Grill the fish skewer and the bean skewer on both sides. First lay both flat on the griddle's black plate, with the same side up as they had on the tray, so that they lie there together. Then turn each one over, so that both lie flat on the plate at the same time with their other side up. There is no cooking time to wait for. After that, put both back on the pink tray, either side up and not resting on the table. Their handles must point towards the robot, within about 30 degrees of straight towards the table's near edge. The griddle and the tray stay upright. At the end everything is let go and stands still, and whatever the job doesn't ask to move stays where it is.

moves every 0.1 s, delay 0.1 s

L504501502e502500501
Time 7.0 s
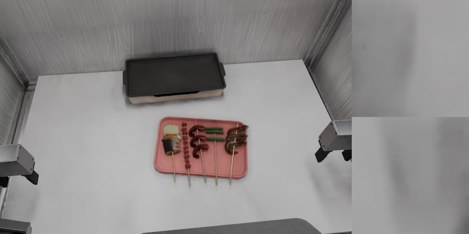C557 R622699341500600499600500507072e635681304 L399697319500600501599500511072e394681282

L516502508e507499505
L531504515e513499508
L545506521501501500500e520498512
L559508524502502501500e526497514
L569509523503502501500e531495515
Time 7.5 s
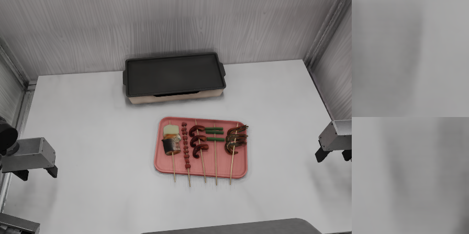C557 R622699341500600499600500507072e635681304 L417700328499600503599501512072e402680286

L579509521504501501500e535493516
L586509517505501502500e538491516
L588509512506502502500e541489514
L588509506507502501500e542488512
L586508501509501502500e541486510
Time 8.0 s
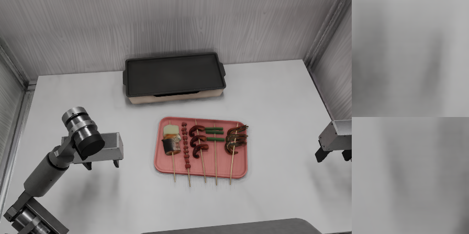C557 R622699341500600499600500507072e635681304 L461707337496599513599502512072e421675293

L581507497510501502500e540485508
L573506495510502501500e538485505
L564505494511501500500e533486503
L553504493510501500500e529487501
L543502493508501499500e524489500
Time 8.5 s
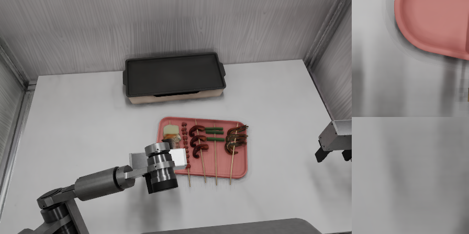C557 R622699341500600499600500507072e635681304 L498711336494595531599502512072e438669296

L530500494506501499500e517491500
L517500496504501500500e510495500
L508499498e505497500
L503498499
L502498499
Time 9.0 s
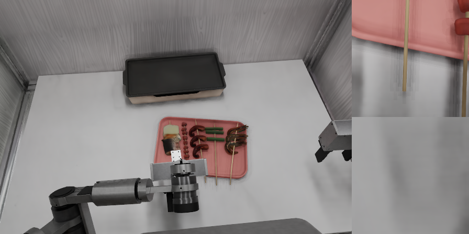C557 R622699341500600499600500507072e635681304 L506712334495593537599501512072e445666295

L502498499
L502498499
L502498498
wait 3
L498503498505501500460
L496506497510501501460
L495509496512502501480
L496508496512502501491e489504500
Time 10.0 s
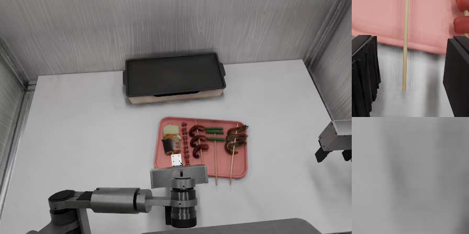C557 R622699341500600499600500507072e635681304 L506713333495587549599500510030e443668294

L497509496511502502494e492500503
L498507500512502502495
L499509500507501501500
L499511498
L499509499500500500494
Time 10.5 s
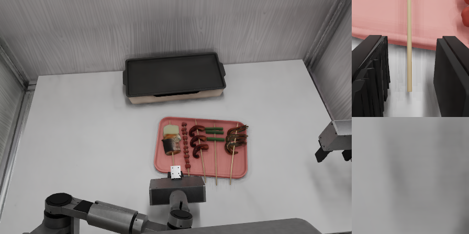C557 R622699341500600499600500507072e635681304 L506718332495579561600500508025e440670293

L500508500500500500494e498496505
L500506500500500500489e499495506
L499503501500500500490
L499502500500500500487
L500501500500500500489
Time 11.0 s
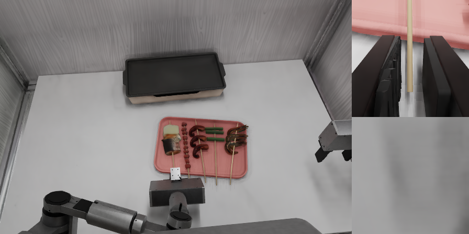C557 R622699341500600499600500507072e635681304 L505721332495579561600500508002e439670294

hold
hold
hold
L500490500
L500480500
L499472503500503500499
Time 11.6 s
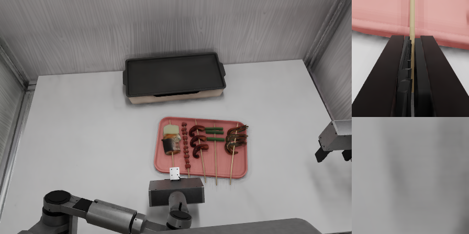C557 R622699341500600499600500507072e635681304 L505717333494579561600500509002e438668296

L496467507500505500499e493483518
L490467514500510500499e478481524
L485468522501515500499
L481472526501515499499
L479475526500515500499
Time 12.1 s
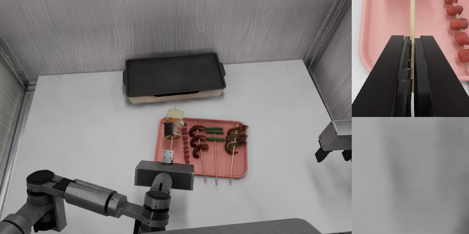C557 R622699341500600499600500507072e635681304 L500701340508579561599500486002e427661305

L480479524500515500499
L483483522501515499499
L490491512500508500499
L495497504
Le501504498
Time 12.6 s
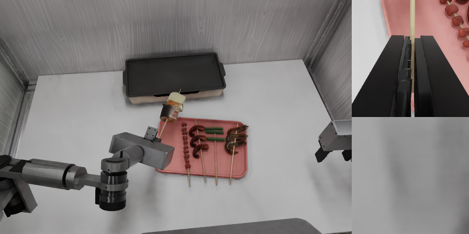C557 R622699341500600499600500507072e635681304 L492694349519579558595500468002e410655309

Le500505497
hold
hold
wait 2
L500500501e499502499
L500497505501501500499e499502499
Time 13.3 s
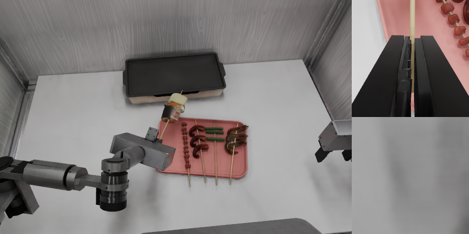C557 R622699341500600499600500507072e635681304 L493693348520579558594500467002e410656308

L500494511e498502499
L499492517501502500499e499503499
L498490521501503501499e499504498
L496488524501503501499e500504498
L494487527500504500499e499505497
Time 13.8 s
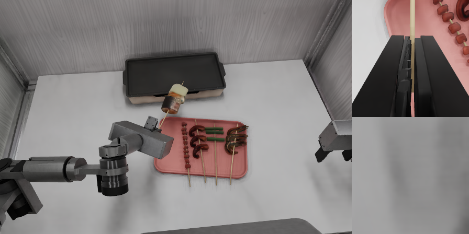C557 R622699341500600499600500507072e635681304 L492689358522578558593503462002e410657308

L491488530500504501499e499505497
L488490532500504501499e500506497
L486491532500505500499e499507496
L482494533500505500499e499508496
L479497532500505500499e500508496
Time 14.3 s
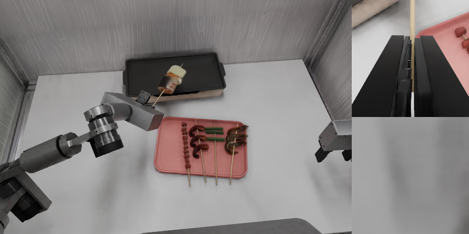C557 R622699341500600499600500507072e635681304 L484683375526578556588505453002e410660306

L477501530499505500499e501508495
L476504528499505500499e502508496
L476508525499506500499e502508495
L475512522498506500499e502508495
L476515519498505499499e501508495
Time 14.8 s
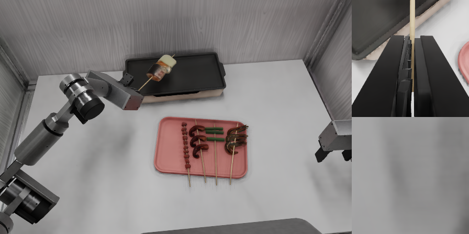C557 R622699341500600499600500507072e635681304 L471686390532579552582505443002e410665303

L478517516499506498499e501508494
L479519512499506498499e501508494
L482520509498505499499e502507495
L485520507499504499499e502505496
L488517504499504498499e501506496
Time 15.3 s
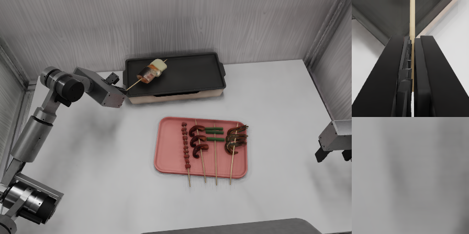C557 R622699341500600499600500507072e635681304 L460696397538579547575502434002e411668301

L491515502499503499499e502504497
L494511502499502499499e501503498
L496507500e501502499
L498503500e500502499
hold
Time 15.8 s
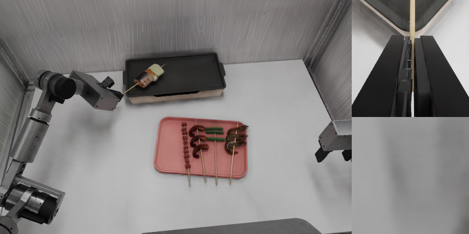C557 R622699341500600499600500507072e634681304 L457701397542579544573500432002e411670300

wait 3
R498501500e499501500
R490504501500501499500e494502500
R480508503501502497500e488504500
R470511504502502496500e483505499
R462513503504502495500e479506498
R454515502505502495500e475507497
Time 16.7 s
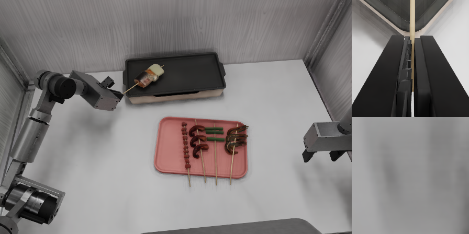C557 R609704343506600502600494502072e628683303 L457701397542579544573500432002e412670300

R446515500507502495500e472506497
R441512499509502496500e470505497
R439510496511501497500e470504496
R436508493512500499500e470504496
R436506489513499500500e471502496
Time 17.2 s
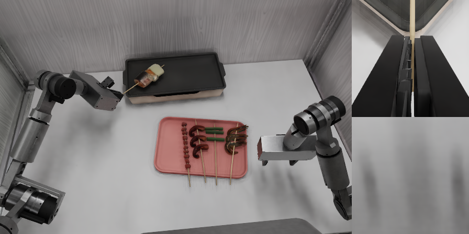C557 R578710341513597521599488496072e613685301 L457701397542579544573500432002e412670300

R438504486514499501500e473501495
R440502485514498504500e475500495
R447500484513498505500e479499496
R455499483511498505500e481499497
R463498485509497504500e484498497
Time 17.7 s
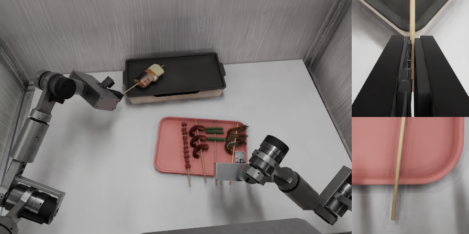C557 R548711333505589544600496495072e601686299 L457701397542579544573500432002e412670300

R473498489506498503500e488499498
R485499493503499502500e494499499
R495500498e499500500
hold
hold
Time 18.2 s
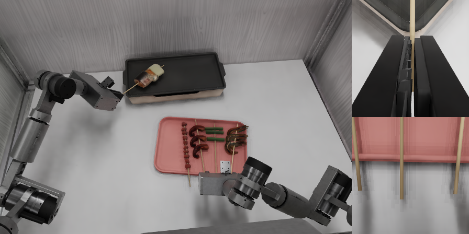C557 R540711330502587550600500497072e597686298 L457701397542579544573500432002e412670300

hold
hold
R500498500508500500460
R501497501516500500460
R500498501518499499480
R500499500518499499491e507512479
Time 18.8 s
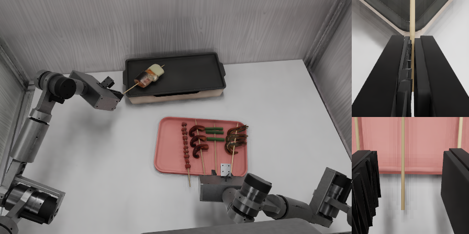C557 R540710331502575566600500497029e598687296 L457701397542579544573500432002e412670300

R500499499510499499500e504510481
R501502497
hold
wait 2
R499505500
R497509501
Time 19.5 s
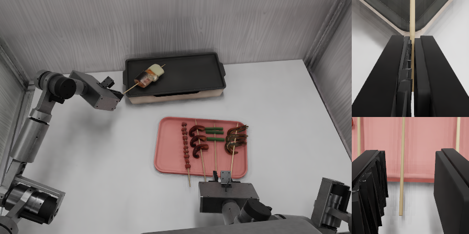C557 R539710331501569572600500498027e600690291 L457701397542579544573500432002e412670300

R498511501
R498511500e504506485
R499511500e504507483
R500512499
R500511499499500500495
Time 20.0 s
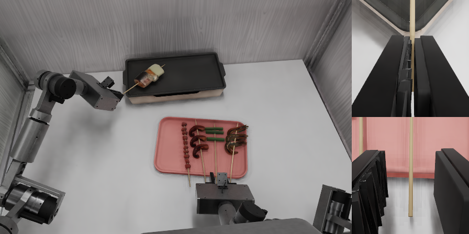C557 R538716331501569572600500498027e601691287 L457701397542579544573500432002e412670300

R501510499500500500495
R501509500500500500495
R500508500500500500495
R500506500500501500495e502503491
R501505500500500500495e502503491
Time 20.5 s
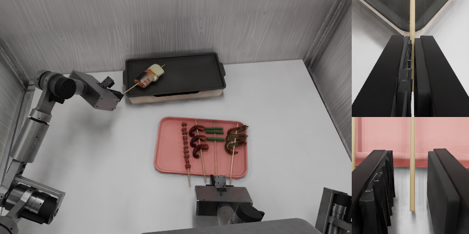C557 R538720331501569573600500498017e603692285 L457701397542579544573500432002e412670300

R501503499499500500495
R500501499500500500495
R499500500500500500495
R500500501500500500495
R500500500500500500495
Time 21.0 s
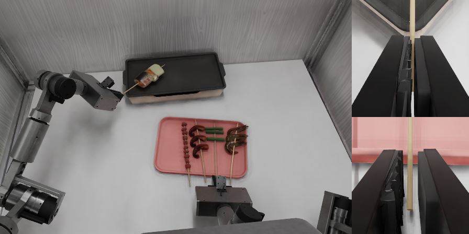C557 R538721331501569572600500498005e603693283 L457701397542579544573500432002e412670300

R501501500500500500495
R500500500
hold
hold
R500490500500500500508
R500480500
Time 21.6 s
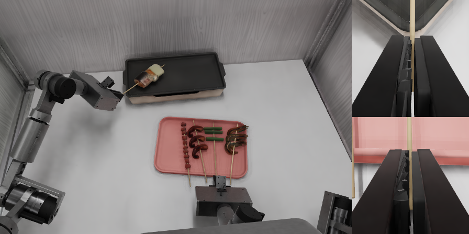C557 R539720330502570572600499498002e602692285 L457701397542579544573500432002e412670300

R499472505
R499467509500499500500
R499467517500497501500
R499468526500495501500e496494513
R500473530500495500500e498494511
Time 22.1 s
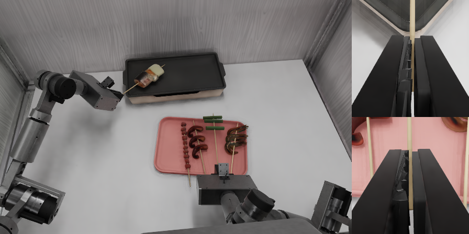C557 R538704338498570571600499503002e599689291 L457701397542579544573500432002e412670300

R500477531500496500500
R500480529501496500500
R500482527501495501500
R501491515e500500499
R502498504e497503492
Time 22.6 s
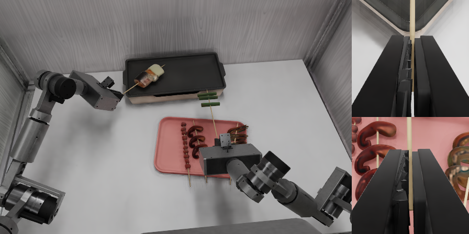C557 R538693352492569572599500511002e599686297 L457701397542579544573500432002e412670300

R500502498
hold
hold
R498498506e497499500
R494494522501501501500e490498499
R492491542501502502500e484496497
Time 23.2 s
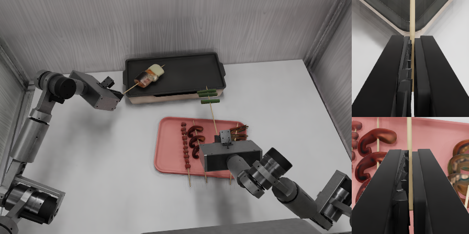C557 R537693356492569572599501511002e596686295 L457701397542579544573500432002e412670300

R493493557501502503500e479494496
R496498563e477493495
R502508560499501500500e475491495
R503518553499501498500e477491495
R503523541498499498500e480492495
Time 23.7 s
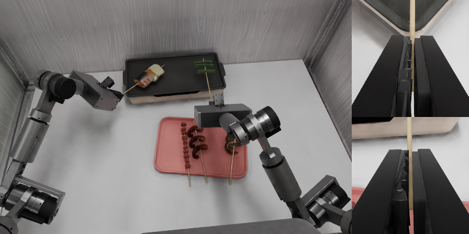C557 R535694388493568573600501509002e586683293 L457701397542579544573500432002e412670300

R502523528497498498500e485493496
R500515514e492496498
R500506504e497499498
hold
hold
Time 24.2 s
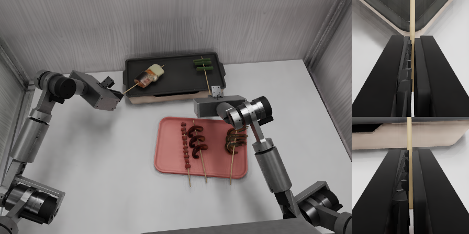C557 R536701396493570571599500511002e581680292 L457701397542579544573500432002e412670300

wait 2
R500503503500500500490 L499503502
R501505506 L498505503
R502506506 L498505503
R502505505e512502510 L498505503
R501505503e513502510 L498505502
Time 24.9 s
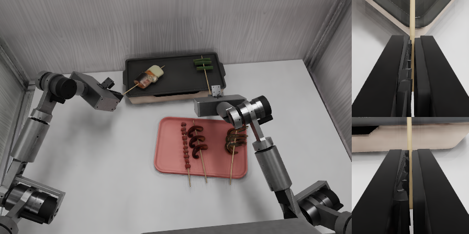C557 R536703398492570571599501510002e582680293 L457704398542580544573500432002e412670300

R502505504 L498505502
R501505503 L499505501
R501504502 L499505501
R500504501 L499504501
R500504501 L500504500
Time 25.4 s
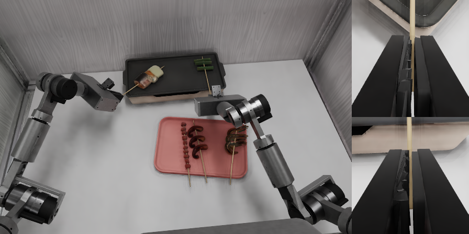C557 R536705399492570571599500511002e585681296 L456706399542579544573500431002e411670300

R501503501e508501505 L500503500
R501503500e508501505 L500503501
R501502501 L500502500
R500501500500500500535 L500501500500500500535
R500500500500500500535 L500500500500500500535
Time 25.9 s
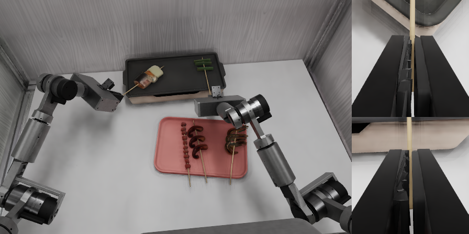C557 R536706400492569572599500511023e586681296 L456706400542579545573500432023e411670299

R500500500500500500513 L500500500500500500513
hold
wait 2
R500499500506500501500 L499499500506500495500
R500498500512500501500 L499498500511500490500
R501500498512500501500 L498502497510500489500
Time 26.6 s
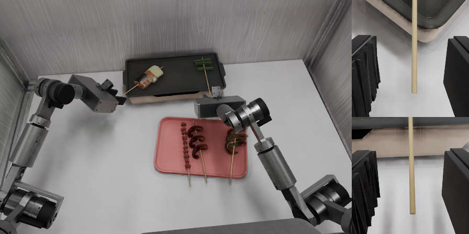C557 R537706400492563578599500510036e589684293 L456706400547572551573501432036e410674295

R501500498512500501500 L499501497510500489500
R501501498513500501500 L499500497511500489500
R501500498513499501500 L498501497511500489500
R501500498512500500500e516508491 L498501498510500489500
R501500498512500500500e515507493 L498501498510500489500
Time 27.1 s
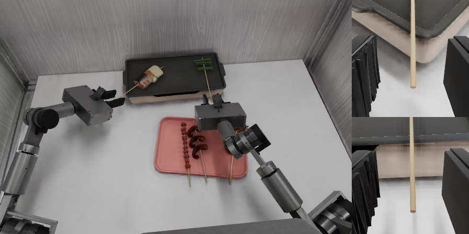C557 R536704400490541591599501510036e595690285 L456705399560547564572501431036e407684281

R500498499513499500500 L499500498511499489500
R501500498513500501500 L499500498510499488500
R501500498513500501500 L499500498510500489500
R501499498513500500500 L499499498510500488500
R500499498512500501500 L498499499511500489500
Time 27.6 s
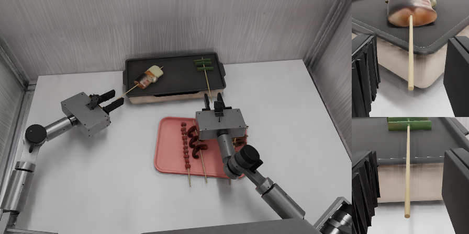C557 R537703400490516598599501510036e600692281 L456703398568518571572502431036e408689274

R500499499512500500500e507500507 L497499500511500488500
R499499499507500500500e505500507 L499498500506500493500
hold
hold
hold
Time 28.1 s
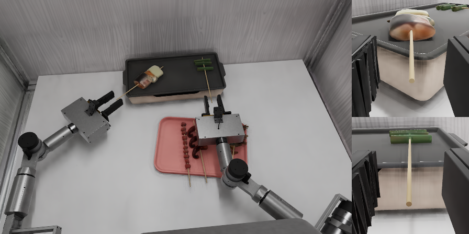C557 R537703399489506599599500511036e602693282 L455704398569504572572501431036e411689274

hold
R500504504500500500486 L504503504500499500486
R499507508500500500486 L507506508500499500486
R499504506500500500495 L506504505499500500495
R499504505 L505504505
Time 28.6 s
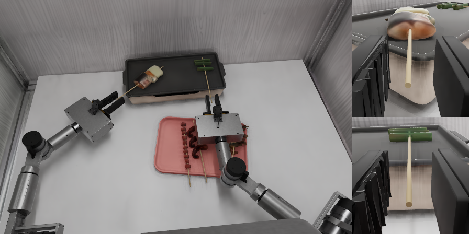C557 R536705401489506599599501511023e601692283 L457705400568505573573500432024e412689275

R499507508 L507506507
R499504506 L505503505
R499500501500500500478 L501500502501500499477
R500500500500500500478 L500500501501500500477
hold
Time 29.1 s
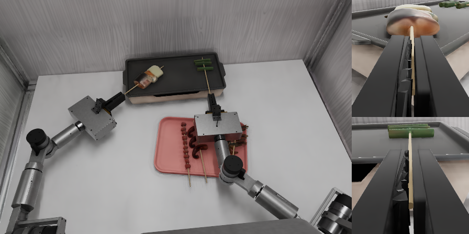C557 R536707403489506599599501511002e600691285 L459706402568504573573501432002e413688278

hold
hold
R500490500 L500490500
R500480500 L500480500
R501470500 L500469499
R500462500 L500463499
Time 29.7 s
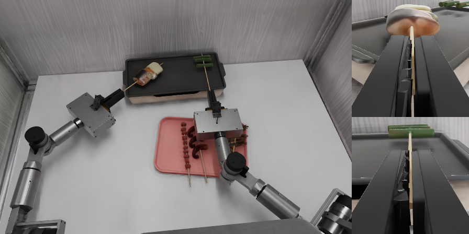C557 R536698403489505599599500511002e600691285 L459698402568504573573500432002e413688277

R500478500 L500480499
R500495500 L500496500
hold
hold
hold
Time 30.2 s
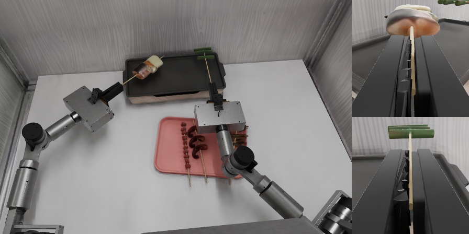C557 R536692403489505599599500511002e601691285 L459693402568505573573500432002e412688276

hold
R500501500502499482499 L500500500487499487499
R500500500504498464499 L500500500475498474499
R500499500504498455499 L500500500469498468499
R500499501505498449499 L500500500464499463499
R500499501505497449499 L500500500464498463499
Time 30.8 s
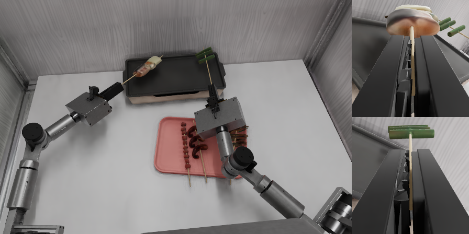C557 R536693403490505599576436511002e603691287 L459693402568505573558436449002e412688276

R500499500505497449499 L500500500465498463499
R500500500505497449499 L501500499465498463499
R499500500505497448499 L500500500464498462499
R499499500505497448499 L500500500464498463499
R499499501505497449499 L500500500464498463499
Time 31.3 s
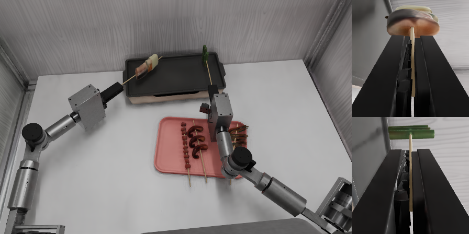C557 R536694403490506599484401504002e606690292 L458693402568505573491401514002e413689276

R500499501505497449499 L501500500465499463499
R500499500505497448499e503499503 L501500500464499462499
R500498500505497448499e502500502 L499499501464498463499
R500500500505497448499 L499500500464498463499
R500501500505497453499 L500500500467498466499
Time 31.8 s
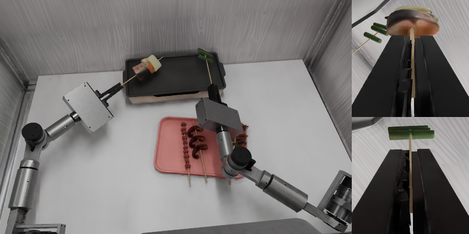C557 R536694403490506599407464493002e607689296 L458693402568504573433463565002e413688276

R500499500504497458499 L501500500470498469499e495500500
R500504500501499477499 L501505500484499483499e495500500
R499509501498500496499e495503491 L500513500
R499511501e494505489 L499514500
R502510500498500500499 L500510500
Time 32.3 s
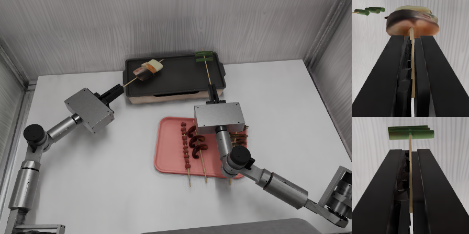C557 R536695403490507599401500490002e608688297 L459697402568505573427500568002e413688276

R501510500497500500499 L500510500
R500511500 L500511500
R500508499499500500499 L500509501
R500506499498500500499e496503492 L500507501
R500506500e495503491 L500507500
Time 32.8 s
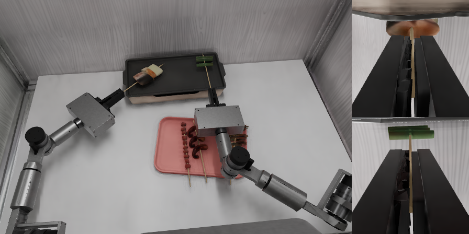C557 R535700403489511599401500489002e607689296 L459702402568505573427500568002e413688277

R501504500499500500535 L500504500500500500535
R500501500499500499535 L500501500500500500535
R500500500500500500513 L500500500500500500513
hold
hold
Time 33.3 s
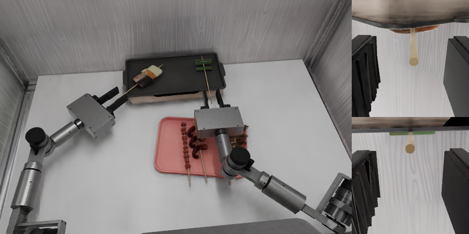C557 R536702403490512599401500489036e607690294 L459703402568504573427500568036e413688276

hold
R500491497 L498489497
R501483493 L495479494
R501480491 L494476494
R501480492 L494479494
R500489496498503519500 L496488496514501515500
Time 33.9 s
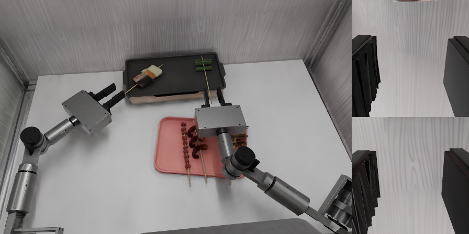C557 R536693399489512599401500489036e607690291 L457693400568504573427501568036e412689274

R500498499496505538500e490504484 L499498498527502529500
R500501499496506546500e490505481 L500500500532502533500
R501502499495507551500 L500500500535502536500
R500501500495506551500 L500501500536501537500
R501501500495506551500 L500500500537502537500
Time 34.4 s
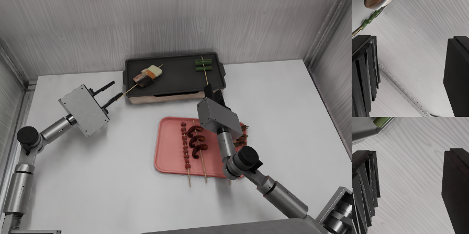C557 R536692399490511599439421503036e602692285 L456693400568504573458420543036e410689273

R501501499495506551500 L500500500536502537500
R500501499495506551500 L500500501535501537500
R500501500495506551500 L500500500535502537500
R501501500494507551500e496500496 L500500500536502537500
R501501500494507551500e498500498 L500500500536502537500
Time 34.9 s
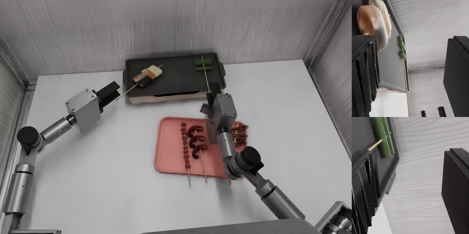C557 R537693399490513599536408516036e598692278 L456693400568504573531408477036e410689273

R499499500496506551500 L500500500536502537500
R500500499495506551500 L500500500536502537500
R500501499495506551500 L500500500536501537500
R500501500496506546500e499500500 L500500500532501533500
R501501500496505540500e504500504 L501500500527501529500
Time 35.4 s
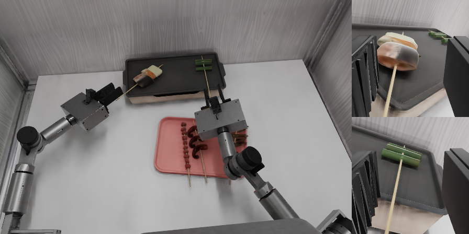C557 R536693399490512599598482512036e594692275 L456693400568504573572481434036e409689274

R500500500493503520500 L500500500510501521500
R500501500489501502500 L500501499492501512500
R499500500488500500500 L500502499489501512500
R500500500488500500500e503497520 L500501500489500512500
R499499500489500500500e504496524 L500500500490500512500
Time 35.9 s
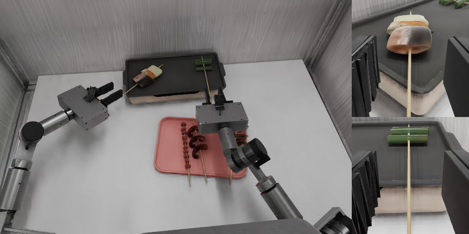C557 R537695398491531595600500510036e593690278 L456694399566527570573499432036e405687277

R499497501490499499500 L500500500490500512500
R500498501489500499500 L500499501489500511500
R500498501489500499500 L500498501489500511500
R499498501489500500500 L499498502490500511500
R499499500488500500500e494489523 L500498501490501511500
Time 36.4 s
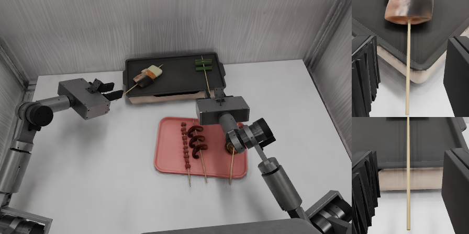C557 R537695398491550586599500511036e590686288 L456694399557555561573499432036e404679288

R499498500489500499500e494487524 L500498501489500511500
R500497502490500499500 L500497502489500511500
R499499501489500499500 L500498501490500511500
R499498501488500499500 L500497501490500511500
R500497501494500500500 L501498501494500506500
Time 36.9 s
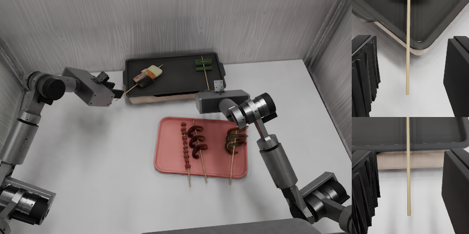C557 R537695398493569572599499511036e585680297 L456695398543578546573499432036e406669300

R500497502 L501496503
R500500500
hold
hold
hold
R500506501500500500488 L500506501500500500488
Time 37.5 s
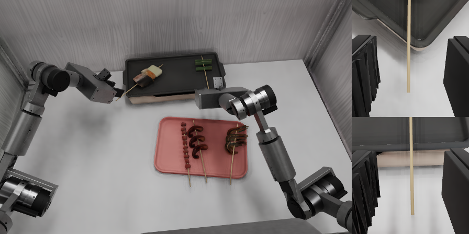C557 R536694398492569572599500511036e584678299 L456694399542579545573500432036e408666303

R500512503500500500488 L500512502500500500488
R501514503 L501514502
R501513502 L501514502
R501510501 L500510501
R500510501500499500500 L500509500
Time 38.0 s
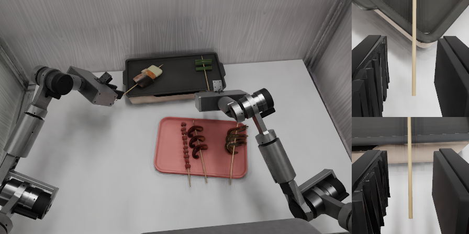C557 R536700400492569572599500511025e585680298 L456700400542579545574500432026e408667302

R500512501 L500513501
R501514500 L500515501
R500512501 L500512500
R500510500e506502502 L500510500
R500510500e506502501 L500510500
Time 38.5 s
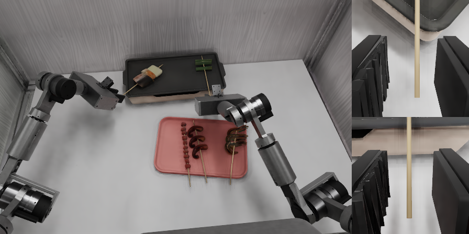C557 R536706400491569572599501512025e587681297 L456706401542579545574500432026e408668301

R501506500500500499475 L500506500500500500475
R501501499500500500475 L500502499500500500475
hold
hold
hold
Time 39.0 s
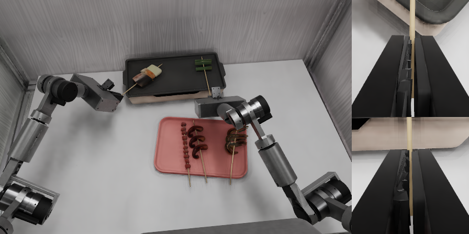C557 R536708400491569572599500512002e587681297 L456708401542579545573500432002e408669300

R500489500 L500489500
R500478501 L500478500
R498473495500504500499 L505472498500492500499
R497470489500508500499 L510470496500484500499
R494474480500509500499 L519475491501484501499
R493478474501509500499 L525480487501484501499
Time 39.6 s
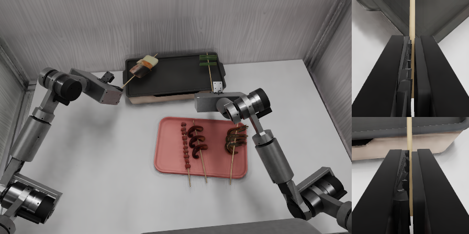C557 R537696395500570571600500501002e583678298 L459695398532579552585500448002e411668301

R494488484501504500499 L517490492500491500499
R497497497 L506498498
hold
hold
hold
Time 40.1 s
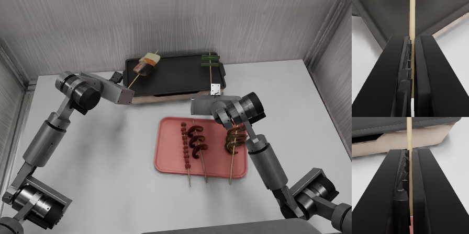C557 R535692390502570572600500498002e579678296 L464693396527580554589500454002e416669301

hold
R500501496e502502498
R501504486501501500499e506507495
R501507473502502499499e511512491
R501513459502502499499e516516486
R501518448e520519482
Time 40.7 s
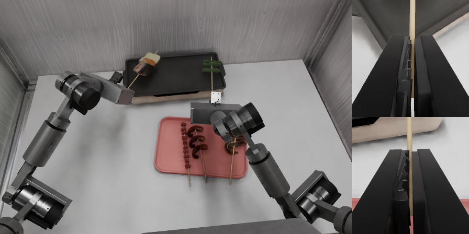C557 R535695379504568573600500495002e584682292 L464693396527580554589500454002e416669301

R502522438501500499499e523520480
R503525431e525519479
R504526429500499500499e525517478
R507524432499498501499e524514479
R509523437497497500499e522512482
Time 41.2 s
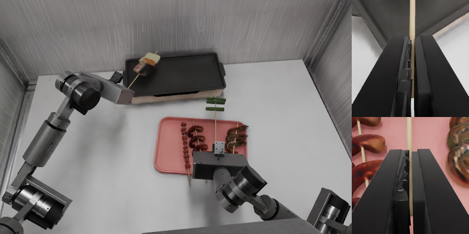C557 R538707343504568574600500495002e595691283 L464693396527580554589500454002e416669301

R508517451498497500499e516508486
R505510472e510504492
R502504490e503501497
hold
hold
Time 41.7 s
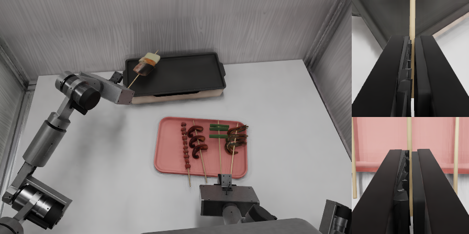C557 R541713329502569572600500497002e602694278 L464693396527580554589500455002e416669301

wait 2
R500506500
R500512500
R501511500
R501511500
R500513499
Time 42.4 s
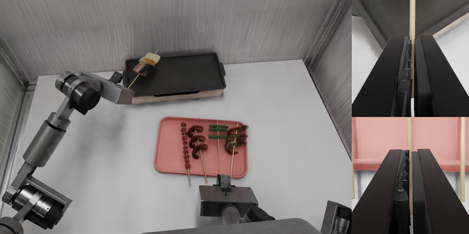C557 R540716330501569573600501497002e603694277 L464693396527580554589500455002e416669301

R500510499e503499506
R500507500e502499508
R500507501
R501505500499500500514
R500501500499500500511
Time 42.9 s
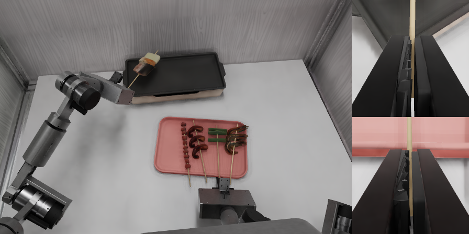C557 R540721329501569572600501498011e605694278 L464693396527580554589500455002e416669301

hold
hold
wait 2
R501488500
R500476500
R501467506498500501537
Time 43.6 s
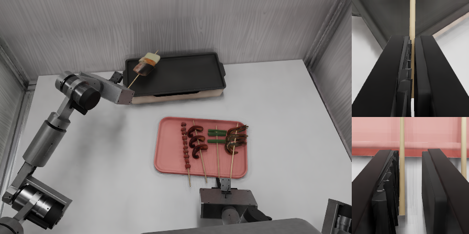C557 R541717329502570572600499497013e603693281 L464693396527580554589500455002e416669301

R504462511496499501537
R510463523492499501512
R515465532489499501500
R518467537488498501500
R519471538487498501500
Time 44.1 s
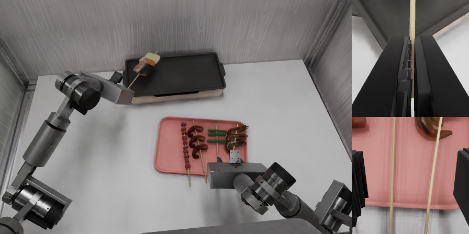C557 R547698341500581558600500501050e597688292 L464693396527580554589500455002e416669301

R510483522493500501500e492488517
R501494506e494498500
hold
hold
hold
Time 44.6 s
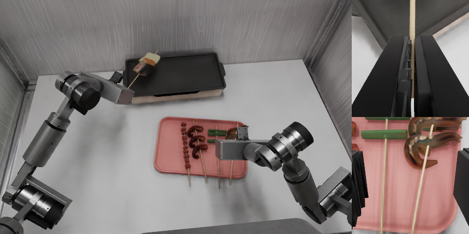C557 R550693347499585553600501501050e595684299 L464693396527580554589500455002e417669301

L501500499e500501499
L506498497e501500500
L513497495499499499499e502498501
L519497491499498498499e504497502
L525496488498498498499e506496503
L529495485498498499499e508494505
L532495482498498499499e509493504
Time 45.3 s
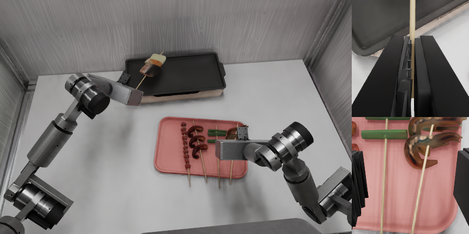C557 R550693347499585553600501501050e595684299 L474690391527580553591496459002e419667302

L535497479497498499499e510493505
L536498475497497499499e511492505
L537499472497496499499e511492505
L536501470497496500499e513491505
L535503467497495500499e514490505
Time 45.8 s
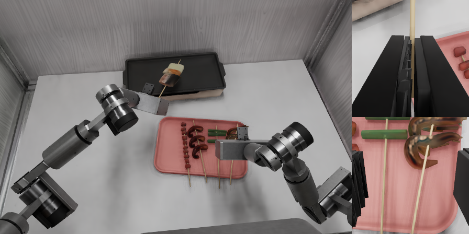C557 R550693347499585553600501501050e595684299 L494690378525583550594492467002e424663305

L533506465497495500499e514490504
L530508463498495501499e515490504
L525510463498494502499e515490503
L521512463499493502499e516489503
L517514464500493503499e515490502
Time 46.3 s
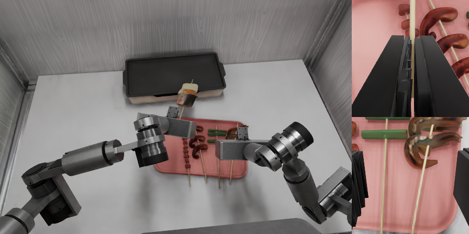C557 R550693347499585553600501501050e595684299 L510695358518585549598491480002e432658307

L513515466500493503499e515490502
L509516467501492503499e515491501
L504517470502493503499e514492500
L501516473503493503499e512492500
L497516476503492503499e512492500
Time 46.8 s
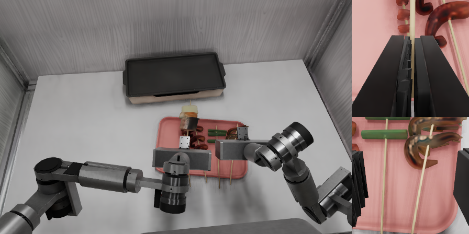C557 R550693347499585553600501501050e595684299 L513703341506585552600496496002e440653307

L495514479504493502499e511493500
L493513482504494502499e510494499
L493512486504495502499e509495499
L493510489504495502499e509495499
L492508491503496502499e507496499
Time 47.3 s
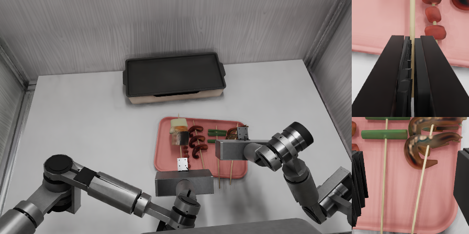C557 R550693347499585553600501501050e595684299 L510710332496581558600499508002e445650307

L494506493503497501499e505497499
L496504495502497500499e504498499
L497503497e502499500
Le501500500
hold
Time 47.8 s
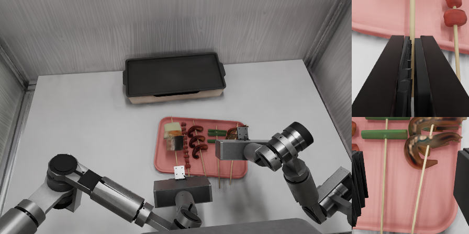C557 R550693347499585553600501501050e595684299 L508712329493580560599500512002e447649307

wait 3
L500506500
L500512500
L500511500
L500511500
L500513500
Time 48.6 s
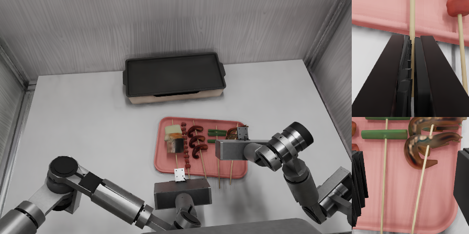C557 R550693347499585553600501501050e595684299 L508717330493579560599500512002e446650306

L499509499
L499507499
L500508500
L500505500501500501514
L500501500501500501511
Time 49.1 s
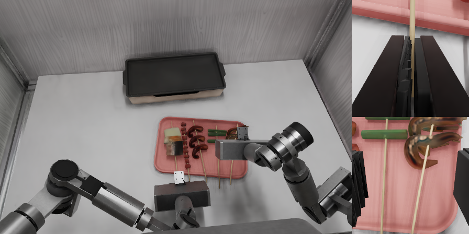C557 R550693347499585553600501501050e595684299 L508721330493579561599500512011e446652305

hold
hold
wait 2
L500488500
L500476500
L496469504499500499540
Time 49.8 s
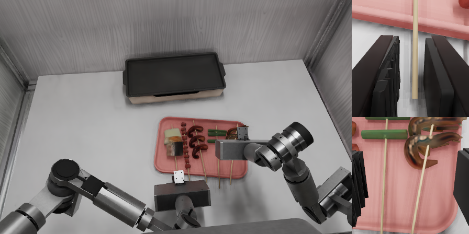C557 R550693347499585553600501501050e595684299 L508716330492579561599500512013e445649307

L490465507497500499540e488478516
L481465513496500499533e478476519
L474466519495500499519
L467469524494500499500
L465470525493500499500
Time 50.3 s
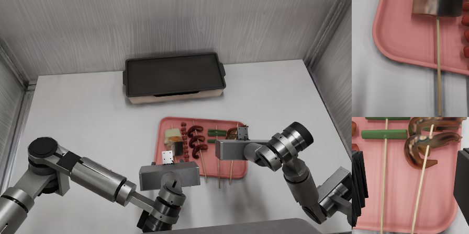C557 R550693347499585553600501501050e595684299 L497698337494584554599500511072e433639314

L462469525492499499500
L462468526493499499500
L463471525493499499500
L463472525493500499500
L479483515496500499500
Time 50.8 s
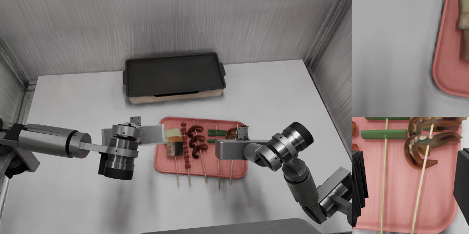C557 R550693347499585553600501501050e595684299 L476683349495591541599501510072e414630319

L494495505
hold
hold
hold
hold
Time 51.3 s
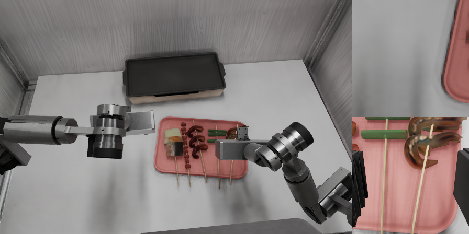C557 R550693347499585553600501501050e595684299 L474681351495591540599500512072e409628319

hold
hold
hold
hold
hold
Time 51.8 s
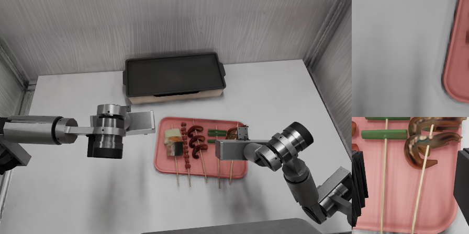C557 R550693347499585553600501501050e595684299 L474681351495591540599500512072e409628319

hold
hold
hold
hold
hold
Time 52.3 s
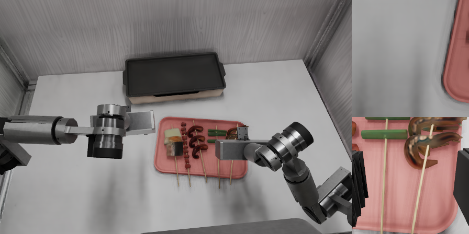C557 R550693347499585553600501501050e595684299 L474681351495591540599500512072e409628319

done
